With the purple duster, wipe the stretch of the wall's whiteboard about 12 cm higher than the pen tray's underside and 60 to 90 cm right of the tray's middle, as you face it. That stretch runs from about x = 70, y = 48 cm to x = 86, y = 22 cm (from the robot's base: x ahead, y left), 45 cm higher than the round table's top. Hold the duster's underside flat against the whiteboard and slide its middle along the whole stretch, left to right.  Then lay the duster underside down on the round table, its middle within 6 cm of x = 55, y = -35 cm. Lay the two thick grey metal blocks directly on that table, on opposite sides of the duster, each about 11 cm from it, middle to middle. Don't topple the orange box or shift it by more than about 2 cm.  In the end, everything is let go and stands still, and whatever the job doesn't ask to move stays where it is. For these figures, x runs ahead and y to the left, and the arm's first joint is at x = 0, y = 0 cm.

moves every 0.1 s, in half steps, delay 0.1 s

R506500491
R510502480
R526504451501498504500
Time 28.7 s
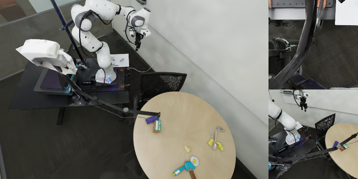C563 R507727478477596482494517598088e419625443

R540508423502496506500
R561512382502494509500
R574516355503494510500
R585518339502494513500
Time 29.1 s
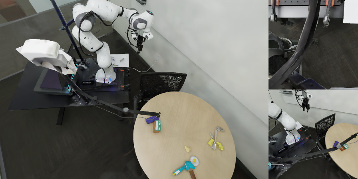C563 R512728465475595482492516598088e422624442

R591518335502492513500
R597516335502492513500
R600516336502490513500
R600516336504490515500
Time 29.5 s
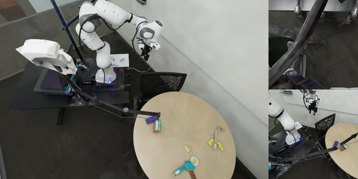C563 R524730440469594483489514598088e434623441

R598518334502490516500
R598522334501490514500
R597526333501490514500
R593536333501490514500
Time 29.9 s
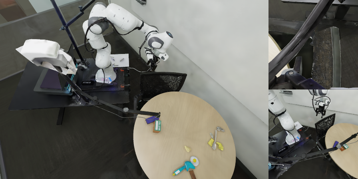C563 R536733416465592484485512598088e450625438

R587546333500488513500
R582560332498488514500
R577570333497488512500
R574578335496486511500
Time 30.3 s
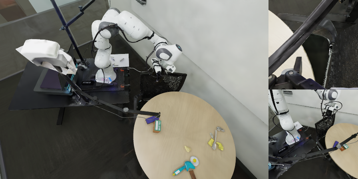C563 R547741392460590482480510597088e468630432

R573584333497486510500
R568588334496486508500
R567590333496486508500
R562594332496484508500
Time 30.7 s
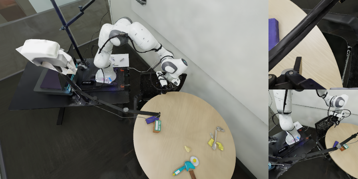C563 R555754369458588479474511596088e484640425

R557596333496484508500
R550600336496484508500
R545602339496482508500
R538592357496484508500
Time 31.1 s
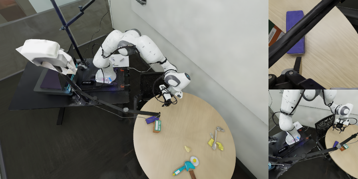C563 R560770344456586475467511594088e496656415

R533582373496484505500
R528560404496488505500
R523540428497490502500
R521518454498492501500
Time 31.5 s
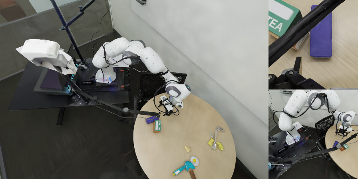C563 R562780333455585472463510592088e502667409

R516502471498494501500
R510494480
R506492485
R500494487
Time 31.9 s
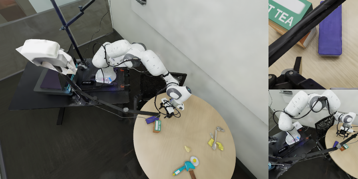C563 R564781330456585471462511592088e503670407

R499496488
R497498490
R497500492
R498500497
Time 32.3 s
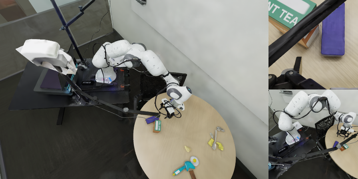C563 R564780329456585471460511591088e503671407

hold
hold
hold
hold
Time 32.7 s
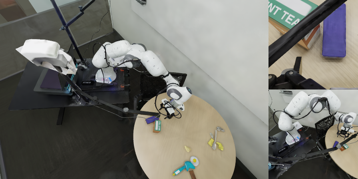C563 R564780328455585471460511591088e503671407

hold
hold
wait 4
R496504501500500500477
R494508499501502502477
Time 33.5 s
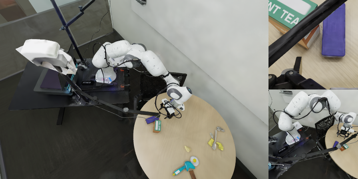C563 R564780329455585471460511591086e503671407

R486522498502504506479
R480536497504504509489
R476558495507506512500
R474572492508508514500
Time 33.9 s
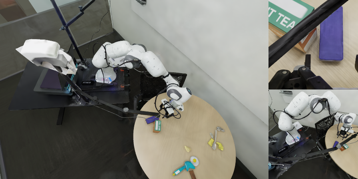C563 R560784329450582473462507592065e504675405

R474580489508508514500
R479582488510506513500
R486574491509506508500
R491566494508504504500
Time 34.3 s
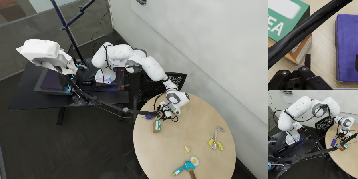C563 R555794327443579476464502593065e506683403

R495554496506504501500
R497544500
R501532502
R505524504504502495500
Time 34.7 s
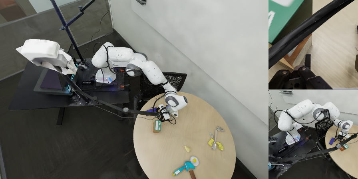C563 R553801326441578477464500593065e507689401

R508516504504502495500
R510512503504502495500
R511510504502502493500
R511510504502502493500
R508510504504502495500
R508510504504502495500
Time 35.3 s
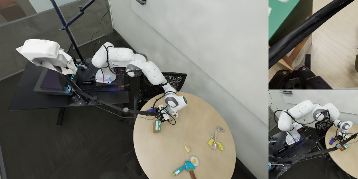C563 R553802326441578478465500594065e507690401

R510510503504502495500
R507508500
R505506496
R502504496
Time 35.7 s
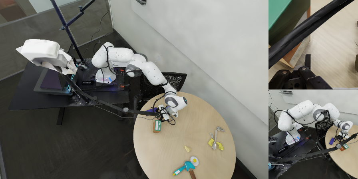C563 R554803327443580480466499594065e507690401

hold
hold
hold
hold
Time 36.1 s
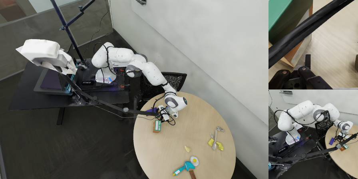C563 R554803326443580480465499594065e507691400

hold
R500492500
R501488502
R502472503
R504458505
R501442514
R496430528
R481434554501500502511
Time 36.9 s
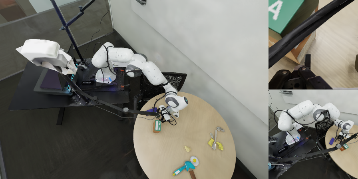C563 R557798326445581479465501594065e506687402

R463444580501502502511
R447464599501502502518
R437480607502504499509
R438498594502504499511
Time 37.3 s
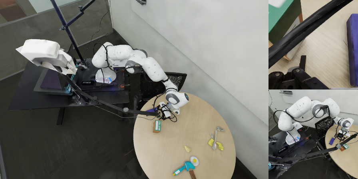C563 R555795334445581479464500593085e506680404

R440508580
R449518555
R459526538
R469526526
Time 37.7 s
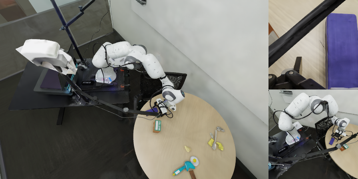C563 R549800341445581481465498594088e505674407

R476524521
R482518516
R485514514
R488508511
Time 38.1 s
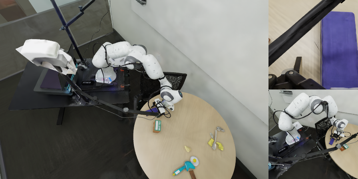C563 R548803342445582481465498594088e505675407

R488504511
R490500510
R490498510
R490498510
R490498510
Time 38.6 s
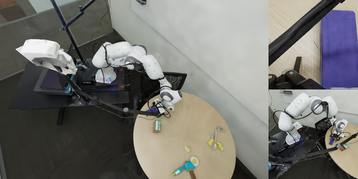C563 R548803342445582481465498594088e505675407

R490498510
R490494507
R494492505
R496488501
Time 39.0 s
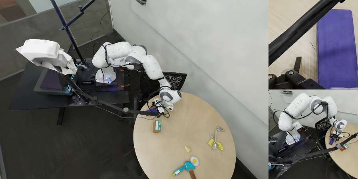C563 R547804343445581481466499594088e505674407

R497488500
R499492498
hold
hold
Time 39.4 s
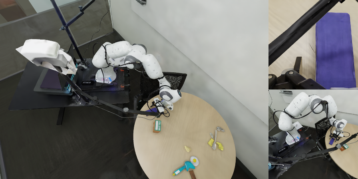C563 R546803343445581480466500594088e504673407

R500504500
R502504499
R502504499
R502504499
R502504499
R502504499
R502504499
R500504497
R500504497500500500460
R500504497500500500460
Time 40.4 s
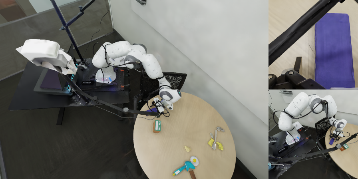C563 R546803344445581480466500594086e504673407

R500504497500500500460
R500502497500500500460
R502502499500500500460
R502502499500500500460
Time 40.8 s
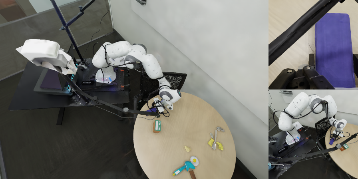C563 R546803343445581480466500594049e504673407

R502500499500500500460
R502500499500500500460
R502500499500500500460
hold
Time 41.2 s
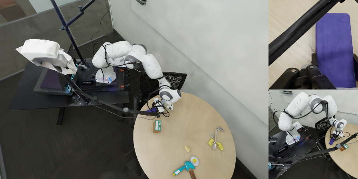C563 R546803343445581480466500594049e504673407

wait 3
R504492499
R504484499
R508460504499500498490
R510438510
R518400531499498496490
R524370552500498493490
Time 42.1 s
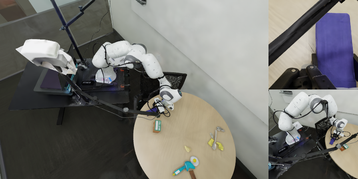C563 R549799343447583479465501594049e503670408

R529344586500498487490
R529330613501500484490
R529328638500500480490
R526332655503500478490
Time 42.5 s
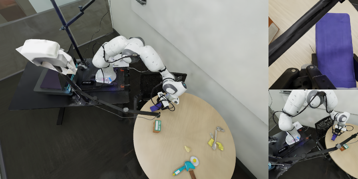C563 R560779352456587477464506593049e497658414

R520342667505498476490
R515352671506498475490
R509362676507498472490
R506372678507496472490
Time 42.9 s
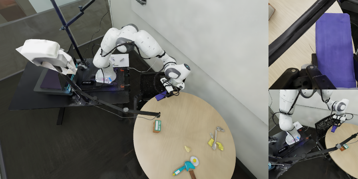C563 R570754377471593476462512592049e485641425

R504380679507494470490
R505386681507492470490
R505390681508490467490
R505392681508490467490
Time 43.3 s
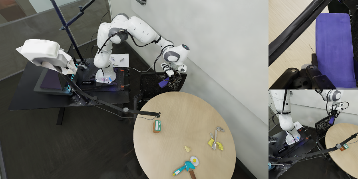C563 R576738400486596475460517590049e474633433

R504394679508490467490
R506398678509490468490
R504408679513492468490
R504418682516492468490
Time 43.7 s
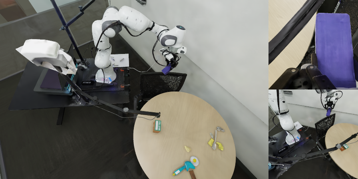C563 R582720430507597477457523587049e462627440

R499432686522492469490
R496442688524490469490
R494454692528490471490
R490462694531490472490
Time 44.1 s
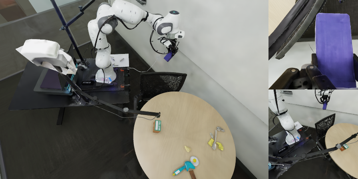C563 R586710459524596489456521587049e455625443

R489468696534490472490
R490470694536490471490
R489470693536490471490
R491470692534490472490
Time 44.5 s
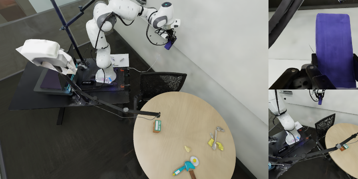C563 R588705490540591506453515587049e452625446

R492468690534492472490
R495468691534492472490
R499472693534490472490
R506476692532490473490
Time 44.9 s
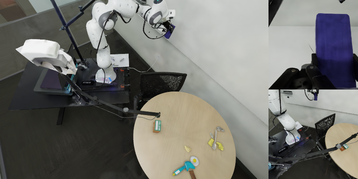C563 R588698521554581524450508586049e454626450

R512478690532490473490
R518476691531490474490
R528476678529490476490
R534476666526492478490
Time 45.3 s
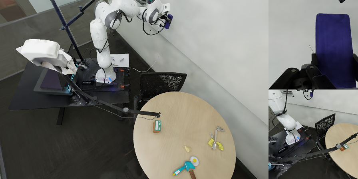C563 R588694549563567539445503584049e461628454

R546482638520494483490
R552486616515496486490
R559490589511498492490
R563492568507500492490
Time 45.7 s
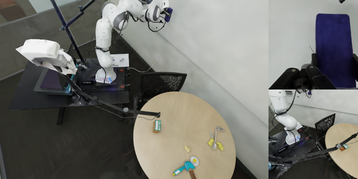C563 R592692565566560546443500582049e471633459

R562496549
R557498540
R544500529
R534500522
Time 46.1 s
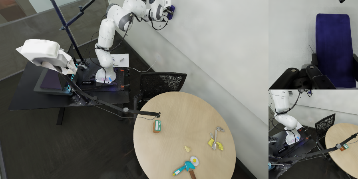C563 R598692570567558547443499582049e476637463

R522502513
R515502506
R512502506
R512502506
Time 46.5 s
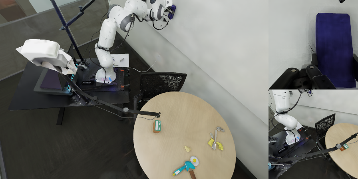C563 R600692571567557548443498582049e478638463

R512502506
R512502506
R512502506
R512502506
R512502506
R512502506
R512502506
R512502506
R512502506
R515502504
R517502502
R526502491
R534502479
R550500457
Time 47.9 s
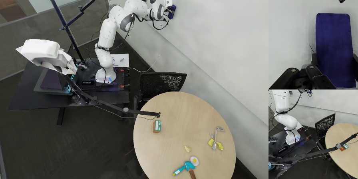C563 R600692571567557547443499582049e478638463

R567500435
R583500411
R597500390
R604500382
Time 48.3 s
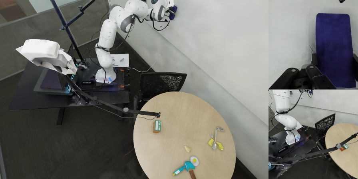C563 R604692565566558547442500582049e479638460

R606500381
R602498386
R600498390
R599496391
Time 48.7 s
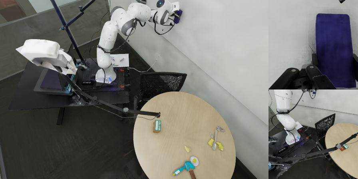C563 R616692547567559545443501582049e483639452

R595496399
R589494406
R587494410
R587492410
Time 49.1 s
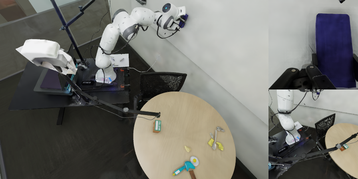C563 R626692533567559545444502583049e488641445

R587492410
R586492411
R584494412
R584494415
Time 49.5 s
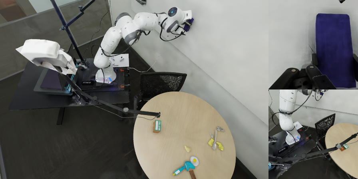C563 R635692520568559544444502583049e491644439

R582494416506498501490
R580494420506498501490
R578494424506498501490
R568496437507496500490
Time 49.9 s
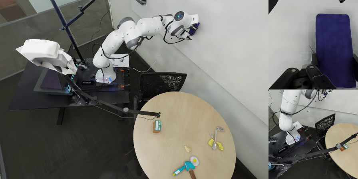C563 R645691505568560543445502583049e496649433

R560496450507496500490
R547496470507496500490
R535496484506496498490
R524496499506496498490
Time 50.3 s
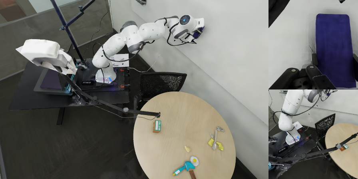C563 R651692498567560543445502583049e499653430

R518494507506496498490
R516494511506496498490
R516494511506498498490
R516494511506498498490
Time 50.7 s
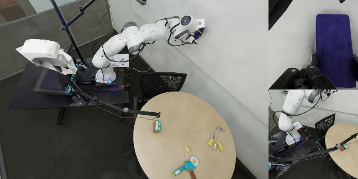C563 R651692497567560544444502583049e499653430

R516494511506498498490
R516494511506498498490
R516494511506498498490
R516494511506498498490
R516494511506498498490
R516494511506498498490
R516494511506498498490
R516494511506498498490
R509494506506498498490
R501494502506498498490
R484498485503496498490
R464500469500494500490
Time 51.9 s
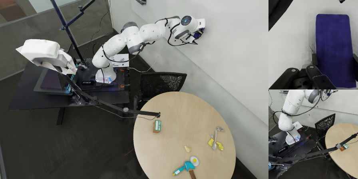C563 R651691496567559545444501583049e498653427

R435516436491488504490
R409534411480484510490
R386556381465476516490
R371572361452472523490
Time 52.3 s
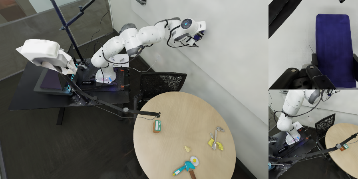C563 R646692484564562546440504580049e494650421

R364582352443468527490
R364586347440464530490
R365588349440464530490
R366586348440462530490
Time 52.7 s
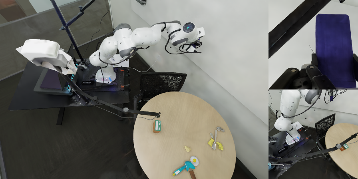C563 R630703457547582534425516564049e484644413

R371588347439462528490
R375590346436462528490
R381594347436462528490
R385598346436462528490
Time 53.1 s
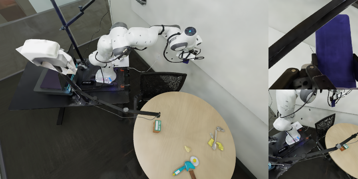C563 R616716433531594516413521544049e478641411

R388604347439460528490
R391606347439460528490
R394610347440460530490
R395610349440460530490
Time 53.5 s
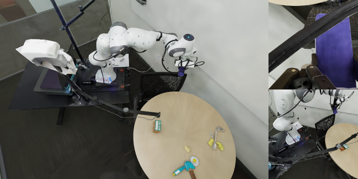C563 R606730413520598496405520523049e476640410

R398610354442458529490
R400608360445456526490
R409612368448454521490
R417616375453450518490
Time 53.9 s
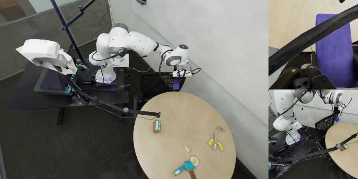C563 R593749386511594468401510496049e476641407

R424626385460448513490
R431634394466444511490
R441638411475446506490
R449638425481450504490
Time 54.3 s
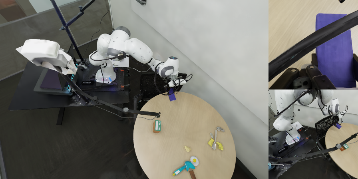C563 R585766368516587454404503472049e477644403

R460632443486460501490
R468624457487466500490
R476610475492476499490
R489594486495484496490
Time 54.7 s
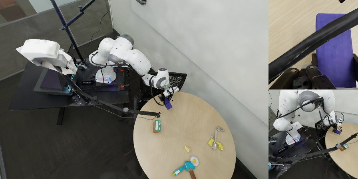C563 R578785358525583450411499454049e481652396

R500578493496490495490
R505568496498492497490
R504556502500494497490
R504548505
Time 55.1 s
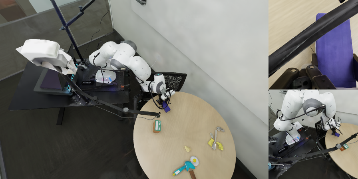C563 R578797355528581449413499450049e485659392

R503538508
R502530509
R502522509
R499516508
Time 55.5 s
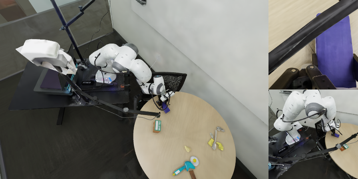C563 R579801355529581449414499449049e486662391

R499510508
R496506508
R496504508
R494502509
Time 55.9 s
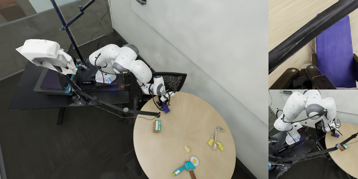C563 R579802355529581449414499449049e487663391

R496504511
R494502509
R495500506
R496498505
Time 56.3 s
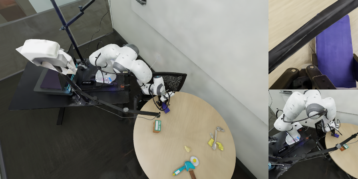C563 R579802356529582450414500449049e487663391

R496496505
R495496504
R495496504
R494498502
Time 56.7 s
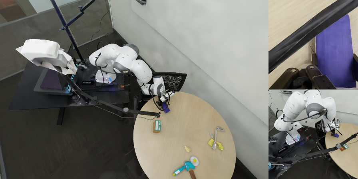C563 R579802356530582451414500449049e488663392

R494498502
R494498502
R494498502
R496498501
R494498499
R496498498
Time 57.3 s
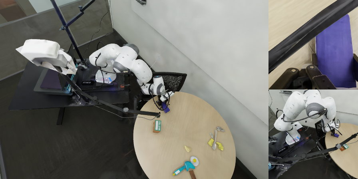C563 R578802356530582451414500449049e487662392

hold
hold
hold
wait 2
R502498499499502498523
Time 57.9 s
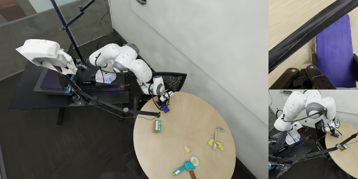C563 R578802356529582451414500449049e487662392

R502498499499502498523
R502498499498500501523
R502500499498500501517
R502500499498500501508
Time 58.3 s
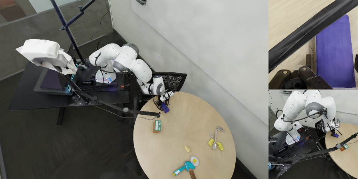C563 R578802356529582451414501450072e487662392

hold
hold
hold
hold
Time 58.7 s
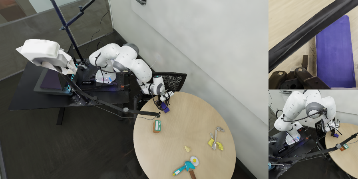C563 R578802356529582450414500450071e487662392

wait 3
R500494500
R498488501
R496468501503500500500
R492448503
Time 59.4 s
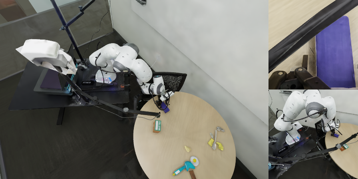C563 R578800356529581449413500450071e487660393

R487418510506504501500
R480396517507506500500
R469370536506516501494
R459356548503522500494
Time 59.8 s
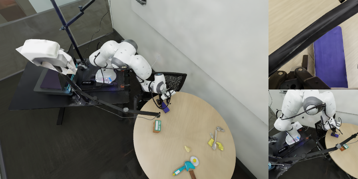C563 R578789356526582449411500454071e483653398

R445342563498532504487
R434336572493540508493
R427336582492546509487
R426338588489546508494
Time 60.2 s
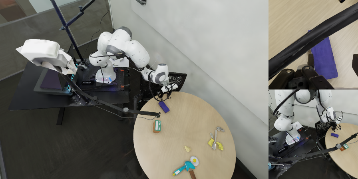C563 R573767365514582445404498473058e475639411

R423354597489544506490
R422372603488544504494
R421398614490542503494
R421420624488542501500
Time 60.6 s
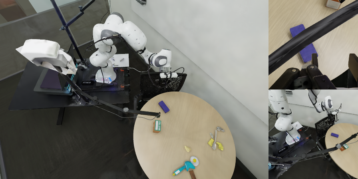C563 R562747381497579439400493496047e465630427

R420444637489540498500
R422460646488538497500
R422468650488536494500
R424472652488536494500
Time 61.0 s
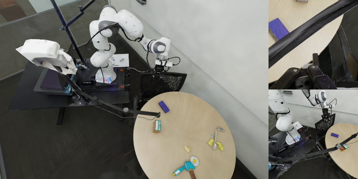C563 R547739407481574436402492519045e459626439

R425472653488536494500
R428470654488536494500
R432472653488536494500
R437472657488536494500
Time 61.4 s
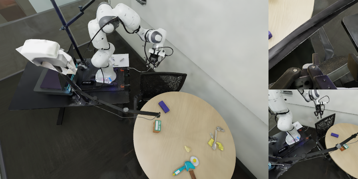C563 R533736430470569435407495537045e456626445

R444478659491536494500
R449486663492534496500
R453504665494534499500
R454518666496532501500
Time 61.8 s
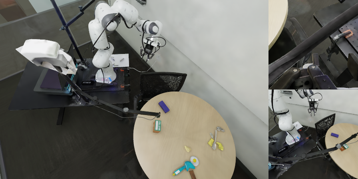C563 R520733453461565435414500551045e460627448

R458536668495532504500
R460548670496530505500
R459556673496530508500
R459560676497530510500
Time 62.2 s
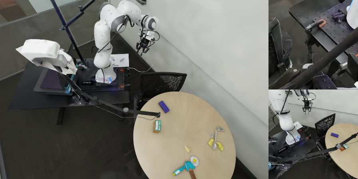C563 R510739477453562438421502561045e472632450

R459562676496530511500
R459562676496530511500
R459560673494530512500
R461560669494530512500
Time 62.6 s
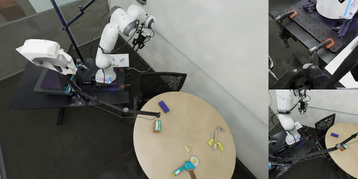C563 R500747497445559441427501569045e484641456

R471552652494528509500
R478546634494526509500
R493532600495520506500
R503522575496516505500
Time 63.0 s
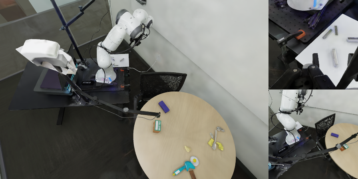C563 R492754516438555445434501575045e493651464

R513512548498514504500
R518504531500512503500
R521502522501510502500
R522500516501508502500
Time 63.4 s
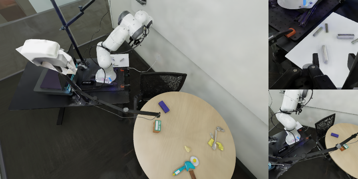C563 R492755520435554446436500577045e496656467

R519500516500508500500
R514502512500506500500
R509504508
R504504505
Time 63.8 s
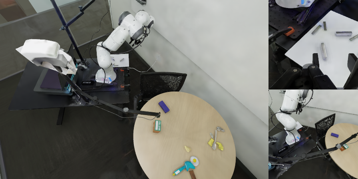C563 R494755522434554448438500579045e497657467

hold
hold
hold
hold
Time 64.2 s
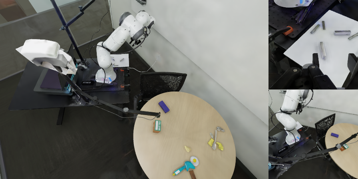C563 R494756522433553448439500579045e497658467

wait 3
R498504494
R494508492503498498500
R484520485504498495500
R473534478507496492500
R458554467510494487500
R448568454514492485500
R441576441516490481500
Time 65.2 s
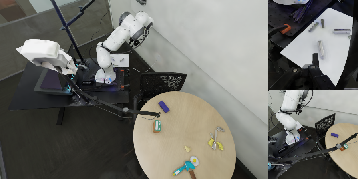C563 R488763521435557449438500579045e496655466

R439580431517488480500
R438580427519486478500
R438580427519484478500
R438578427520482477500
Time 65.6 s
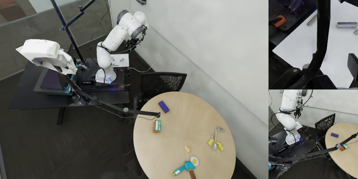C563 R480774515440563451437500577045e493651464

R437578429520482477500
R441574434520484480500
R446570438518484481500
R459562448516486485500
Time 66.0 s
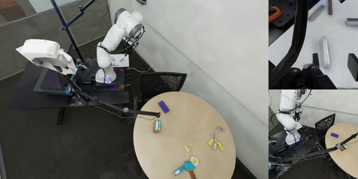C563 R471786508448571453433500574045e490648463

R470556457513490488500
R483546468510492490500
R492540476508494491500
R496530485507494492500
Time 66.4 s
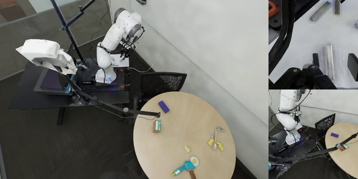C563 R467793503451574454431500572045e489647463

R495526494505494494500
R493520498505494494500
R493516500506496495500
R493514500505496496500
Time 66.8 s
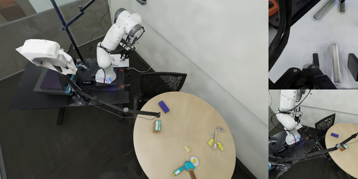C563 R467794502452575454431500572045e490647463

R494512499505496496500
R494512499505496496500
R493512500505494496500
R493510500505496496500
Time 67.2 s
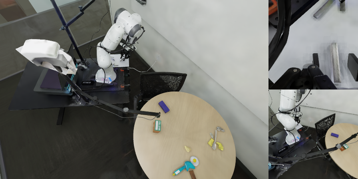C563 R467795502453575454430500572045e490647463

R493506500
R496502501
hold
R500496503
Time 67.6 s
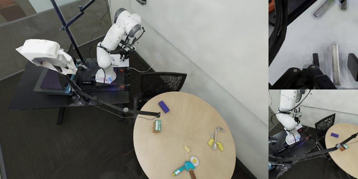C563 R466796502454577454429500571045e490647463

R501496502
hold
R504498499
R504498499
R504498499
R504498499
hold
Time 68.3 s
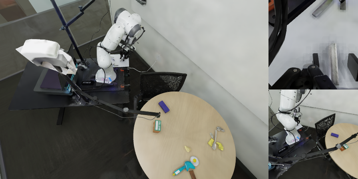C563 R466796502454577455430500571045e490647463

hold
hold
hold
hold
R500498500500498500460
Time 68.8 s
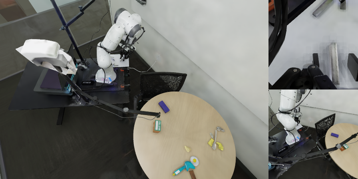C563 R466796502454577455430500571045e490647462

R500498500498498501460
R500498500498500501460
R500498497498500501467
R500500497498500501477
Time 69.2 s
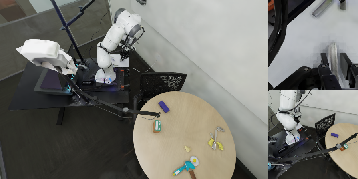C563 R466796502454577455430500571013e490647462

R500500497498500501486
R500500497498500501490
R500500497498500501490
R502500499498500501490
R502500499
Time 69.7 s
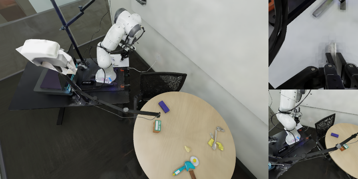C563 R466796502454577455429500571010e490647462

hold
hold
hold
R500492503
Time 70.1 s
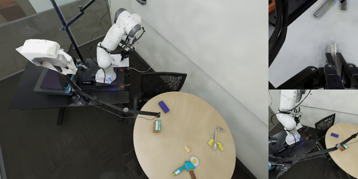C563 R467795502454576454430500571010e490647462

R500486503
R507462502
R510442500
R526410485500504500490
R540390467499506498490
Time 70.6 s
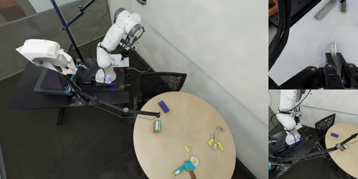C563 R469789501453575454430500572010e485643459

R564378435499510498490
R577376410496512498490
R587378383495514496490
R588384367495516496490
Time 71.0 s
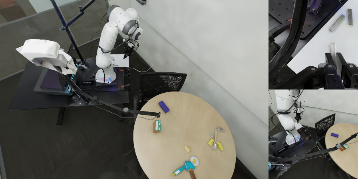C563 R482771490449573454435502576010e473634453

R586386361495516496490
R586388361493516498490
R585390364494516499490
R587392370494518499490
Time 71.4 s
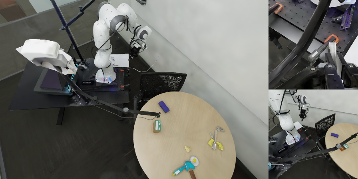C563 R495757471446571455441506580010e462628449

R593398371497518500490
R597406365497518500490
R593420358500520500490
R592432352503522500490
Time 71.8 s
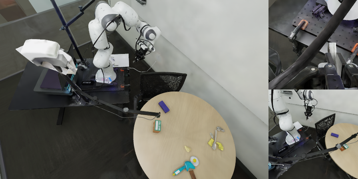C563 R509742451441570459450508586010e457626446

R588448344507524502490
R586460338510526503490
R585476337511526502490
R587488335512526503490
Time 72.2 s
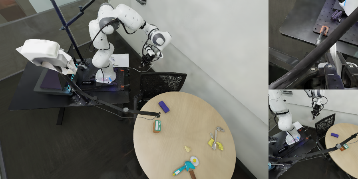C563 R520733425437572469462506592010e460627439

R584510338512526503490
R584528342511524504490
R581558347510520503490
R579580351510518503490
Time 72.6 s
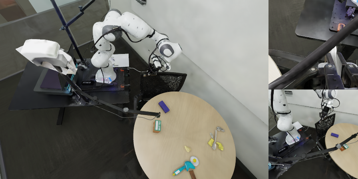C563 R530733400434573482476503597010e470632428

R573608358507514502490
R573626358506512501490
R575642359503510498490
R575648359505510496490
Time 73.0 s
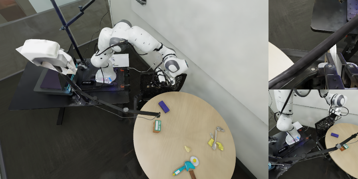C563 R539750376432572489485501599010e484645414

R573650361504510495490
R573650361504510495490
R570648370502508493490
R567646380502508493490
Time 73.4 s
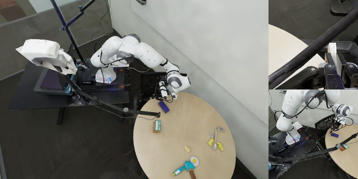C563 R545766358432573493490500600010e494660405

R561642397502506493490
R554638412501504492490
R544626432500502493490
R538616447500502493490
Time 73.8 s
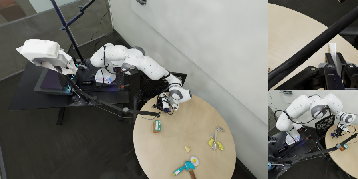C563 R550783346433574497495500600010e501678398

R531602462500500493490
R527592470500498493490
R523580478
R518570484
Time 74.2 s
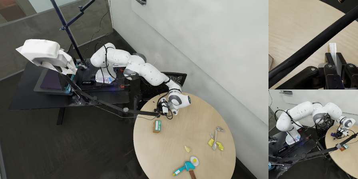C563 R552794342434575498496500600010e503690395

R515560486
R513552490
R513544490
R511536492
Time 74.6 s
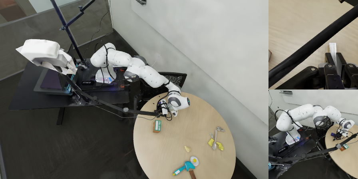C563 R553800341435576498497499600010e504695395

R510530493
R510528493
R508526494
R508524494
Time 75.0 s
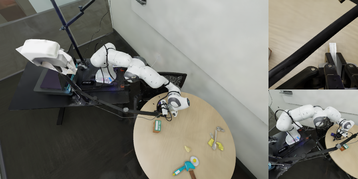C563 R553800341435576498497499600010e504696395

R506524495
R505522496
R503516498
R503508498
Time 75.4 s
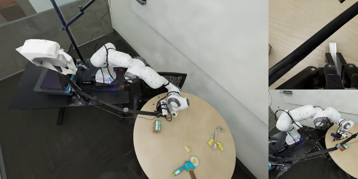C563 R554803340436577497495500600010e504697395

hold
hold
hold
hold
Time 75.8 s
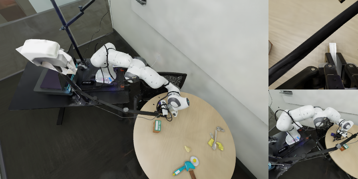C563 R554803340436577496494500600010e505698395

R498502501501502502526
R498502501501502502526
R498502501501500502525
R497500502501500502517
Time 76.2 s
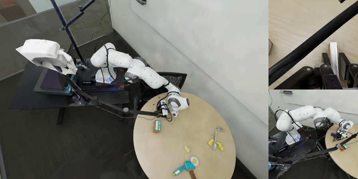C563 R554804340436577496494500600028e505699395

R497494502501500502507
R498492504
R498492504
R498494504
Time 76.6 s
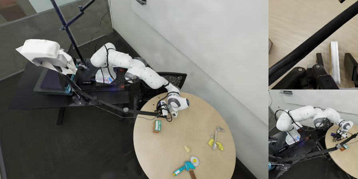C563 R554804340436577496494500600036e505699395

R498494504
R498496504
R500496503
R500496503
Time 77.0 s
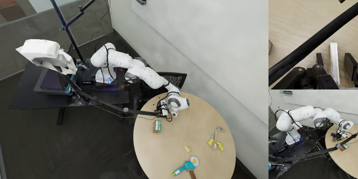C563 R554803340435576496494500600036e505699395

R501490502
R501482502
R502462503499502498500
R505442504
R500412520497498500500
R494390539497494502500
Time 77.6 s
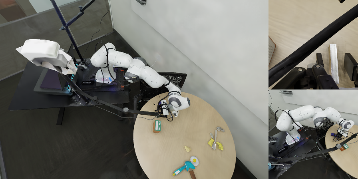C563 R555798339436577496494501600036e505695396

R478374574496482505500
R461364602496474508500
R443358625494466512500
R431356634492460513500
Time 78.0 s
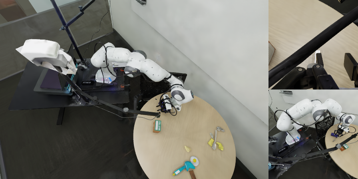C563 R556777352434574488482501598036e502675403

R422358636491458512506
R416362635491458512506
R414364629491458512506
R413364625491456512500
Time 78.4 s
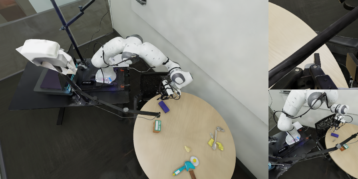C563 R550757373433569473463501593042e494653415

R415372623490454510500
R417378622492454509500
R413398627492452509500
R411416629492450509500
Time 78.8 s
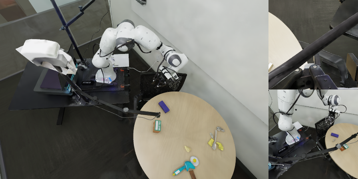C563 R543742391436565460447500585042e483640427

R407446632490448507500
R403468635490446507500
R400490640490444507500
R399504643491444504500
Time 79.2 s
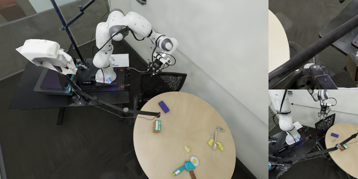C563 R532735414444560442427498568042e471631438

R402514646494444502500
R403520647496446501500
R405524646498448497500
R405526643499448496500
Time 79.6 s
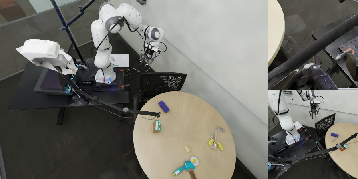C563 R518736439461554426410495544042e460627448

R400532637502450496500
R395538631506452495500
R389548618511454494500
R383554610512454493500
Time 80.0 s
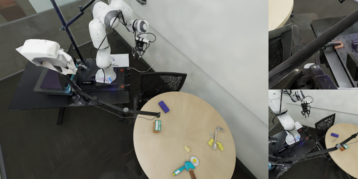C563 R503741461480555419402492518042e452626454

R375560601517454492500
R372564596520454493500
R371566594520454493500
R372566593521456492500
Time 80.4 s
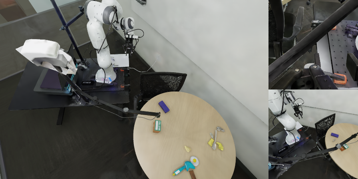C563 R483750479500560420401490493042e443625458

R372568596522456493500
R371570599524456495500
R369574603523458498500
R365578606523458500500
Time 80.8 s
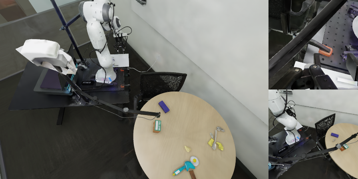C563 R464758494521567429406494467042e440626461

R367580609521460502500
R369582615521460504500
R379576608518466507500
R389570598516474508500
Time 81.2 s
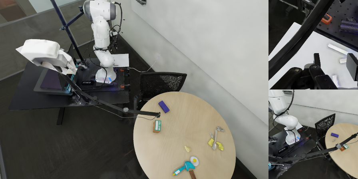C563 R445767508538572443417499444042e447630470

R418558574512484509500
R442544556509490506500
R470530537507496502500
R486518525
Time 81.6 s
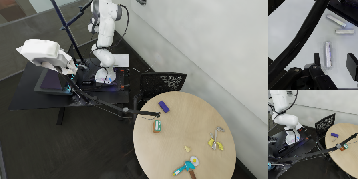C563 R435773516541576449423498437042e454636480

R493510518
R498506514
R500504513506502498500
R497502510
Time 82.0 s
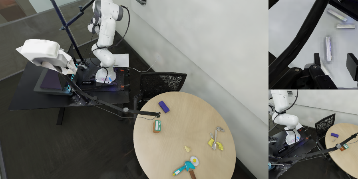C563 R434774517541576449423499437042e455637482

R498502507
R498504504
R498504501
R498504501
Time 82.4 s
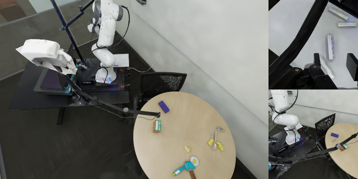C563 R434774518541576450422500437042e455637482

hold
hold
hold
hold
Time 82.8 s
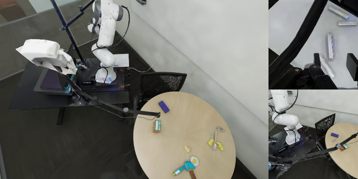C563 R434774518540577450422500437042e455638482

hold
R502506493
R506512488
R512528476
R518544464
R523564448
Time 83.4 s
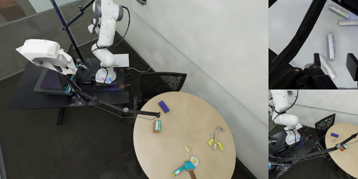C563 R435777517540577451422500437042e456638483

R526578438
R525580439
R519576446
R513560460
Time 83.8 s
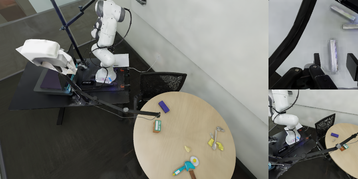C563 R440790508541577450422500437042e460642487

R505548474
R502532486
R501522492
R499512496
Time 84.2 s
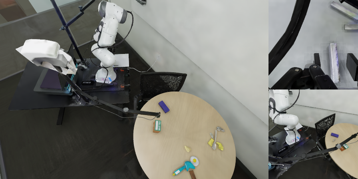C563 R441795506540577450422499437042e462645489

R499504498
hold
hold
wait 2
R501498502500500500460
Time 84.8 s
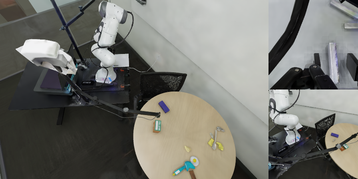C563 R441796506540577450422500437042e462646490

R503498500500500500460
R503498500500500500460
R503498500500500500470
R503498500500500500480
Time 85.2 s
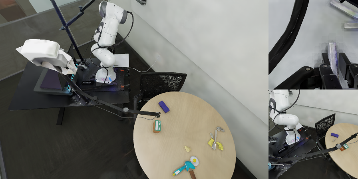C563 R441796506540577450422500437010e462646490

R503498500500500500490
R503498500500500500490
R503498500500500500490
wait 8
R498492501
R498484501
R500464503497502500490
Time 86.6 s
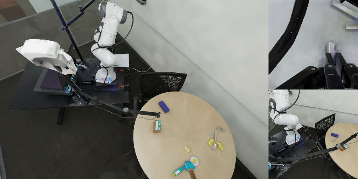C563 R441795506540577450422500437010e462645489

R500442503496506498490
R520414490493518498490
R543394478491528494490
R582382453490548493490
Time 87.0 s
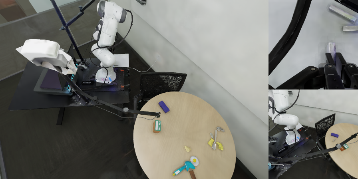C563 R442787507537576447418500443010e460640483

R612380429490562490490
R640384403489578488490
R653388388489586486490
R656390381489592486490
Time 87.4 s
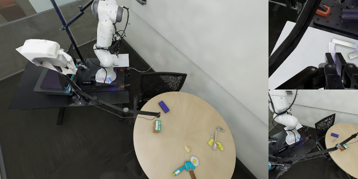C563 R462772498518572433403503477010e454631468

R654392382492594486490
R648394384492596489490
R643394391493598490490
R637398400494600492490
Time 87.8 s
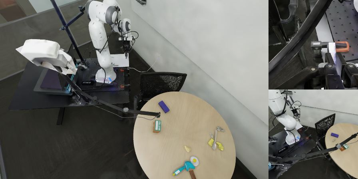C563 R489757480491570429404513525010e448626457

R635404407495600494490
R634416405496602495490
R633428403498604494490
R631446397501604494490
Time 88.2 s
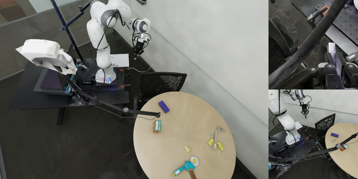C563 R515741460462573443434521572010e454626450

R631462392504604495490
R633478383505604494490
R633488378506604495490
R635494377508604494490
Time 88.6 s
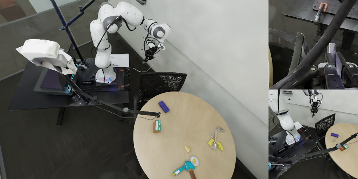C563 R536735438448580470480522595010e465629441

R639498376511604494490
R642500376512604493490
R647502375512604493490
R645516379514602495490
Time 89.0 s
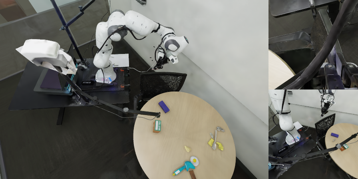C563 R554732418450586498526517595010e476634431

R643530383516600498490
R634564392518600501490
R627592400522598503490
R615632409525598506490
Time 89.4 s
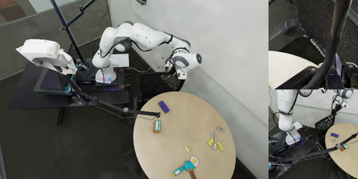C563 R574734398464589527570507571010e488646418

R609662416526598508490
R603686423526596508490
R596698431529592508490
R586694441526584508490
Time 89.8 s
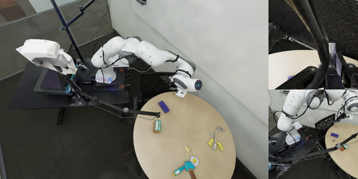C563 R588756383485586549595500530010e497663405

R576686448526578508490
R566670461522566506490
R556656471522556506490
R542634486519542506490
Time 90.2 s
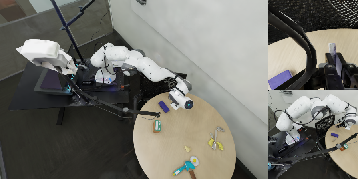C563 R597779373504581558600498496010e501680396

R533620498518534504490
R525602506515524504490
R518592511515518504490
R512578516512514503490
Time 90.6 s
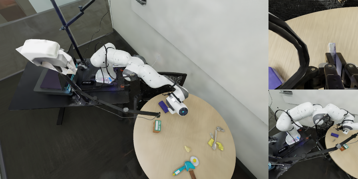C563 R601792370512580559599498484010e502691393

R507572520512510503490
R501562522512508503490
R500556523514506505490
R497548522514506505490
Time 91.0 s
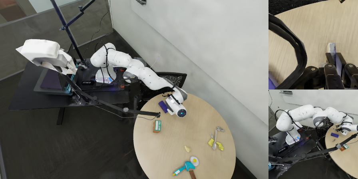C563 R602798369513580559598497482010e503697393

R497542522514506505490
R495538524514506505490
R494534525514506505490
R492532526514506505490
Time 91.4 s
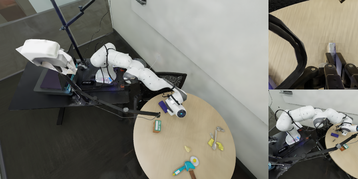C563 R603799369514580559598497482010e503699392

R492530526514506505490
R492530526514506505490
R492528523512504506490
R492520516508502504490
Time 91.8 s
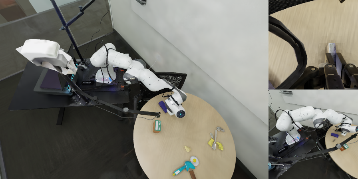C563 R603802371514577562598499479010e503700392

R494508509505500504490
R500500500500500500490
hold
hold
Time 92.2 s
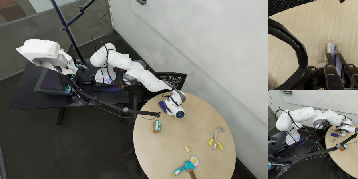C563 R603802371515577562598499478010e503702392

hold
R500500500500500500526
R500500500500500500526
R500500500500500500526
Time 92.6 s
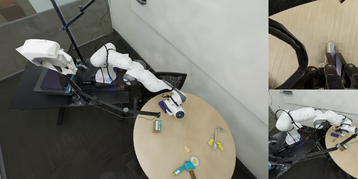C563 R603803371515577562598499478019e503702392

R499500498500500500517
R499500498500500500508
hold
hold
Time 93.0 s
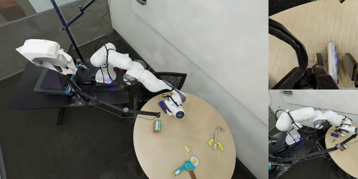C563 R603802371515577562598499478036e502702392

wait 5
R500492500
R499484498
R498462494
R496442491
R490408490
R483382490
R474374492
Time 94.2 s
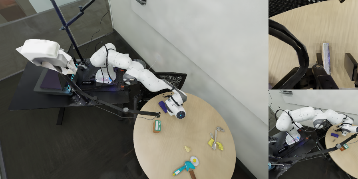C563 R605794368517577562597496478036e502698391

R466378498
R461406504500498507500
R460434510500498507500
R462464513500498507500
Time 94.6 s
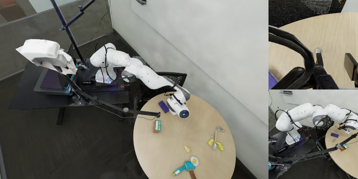C563 R604778366518577562597495478036e500689391

R465486514500500507500
R468494514500500507500
R471496512500500507500
R476494508
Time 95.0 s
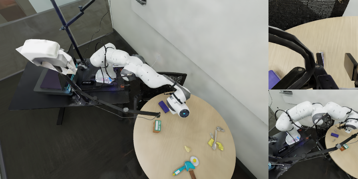C563 R602777367516576562598497478036e499685391

R478492507
R479494506
R480500507
R484508509
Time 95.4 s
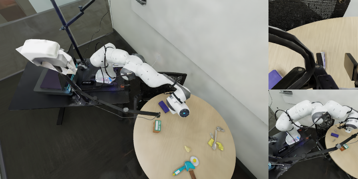C563 R601775367516577562598497478036e499683391

R489514508
R495516506
R501512502
R506506498
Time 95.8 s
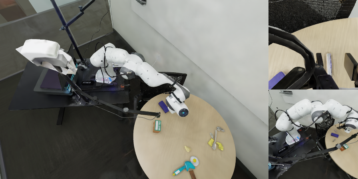C563 R599776368515576563598500478036e498681392

R508502497
R508500497
R506500498
R506500498
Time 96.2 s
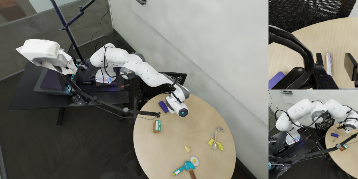C563 R599777368515577562597499478036e498681392

R503500498
R502500496
R502500496
R502500496
hold
R500504497
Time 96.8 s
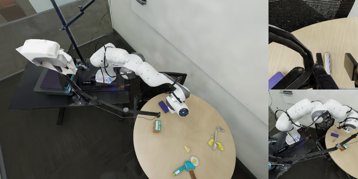C563 R600776368515577562598499478036e498682392

R499504498
R500504500
R500504500
R500504500
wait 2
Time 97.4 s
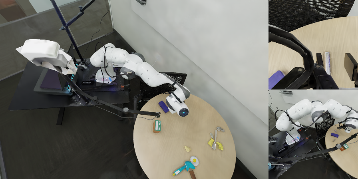C563 R600777368515577562598499478036e499682392

hold
hold
hold
R500498503
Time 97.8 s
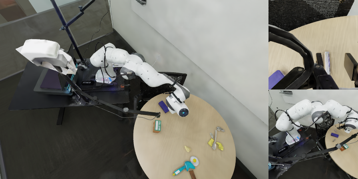C563 R600777368515577562598499478036e499682392

R498498504
hold
hold
hold
hold
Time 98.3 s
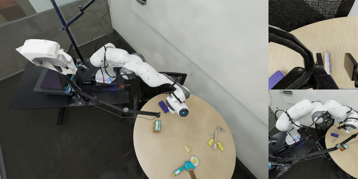C563 R600777368515577562598499478036e499682392

hold
hold
hold
hold
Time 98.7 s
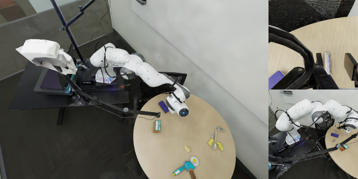C563 R600777368515577562598499478036e499682392

hold
hold
hold
hold
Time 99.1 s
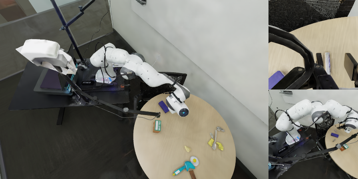C563 R600777368515577562598499478036e499682392

done
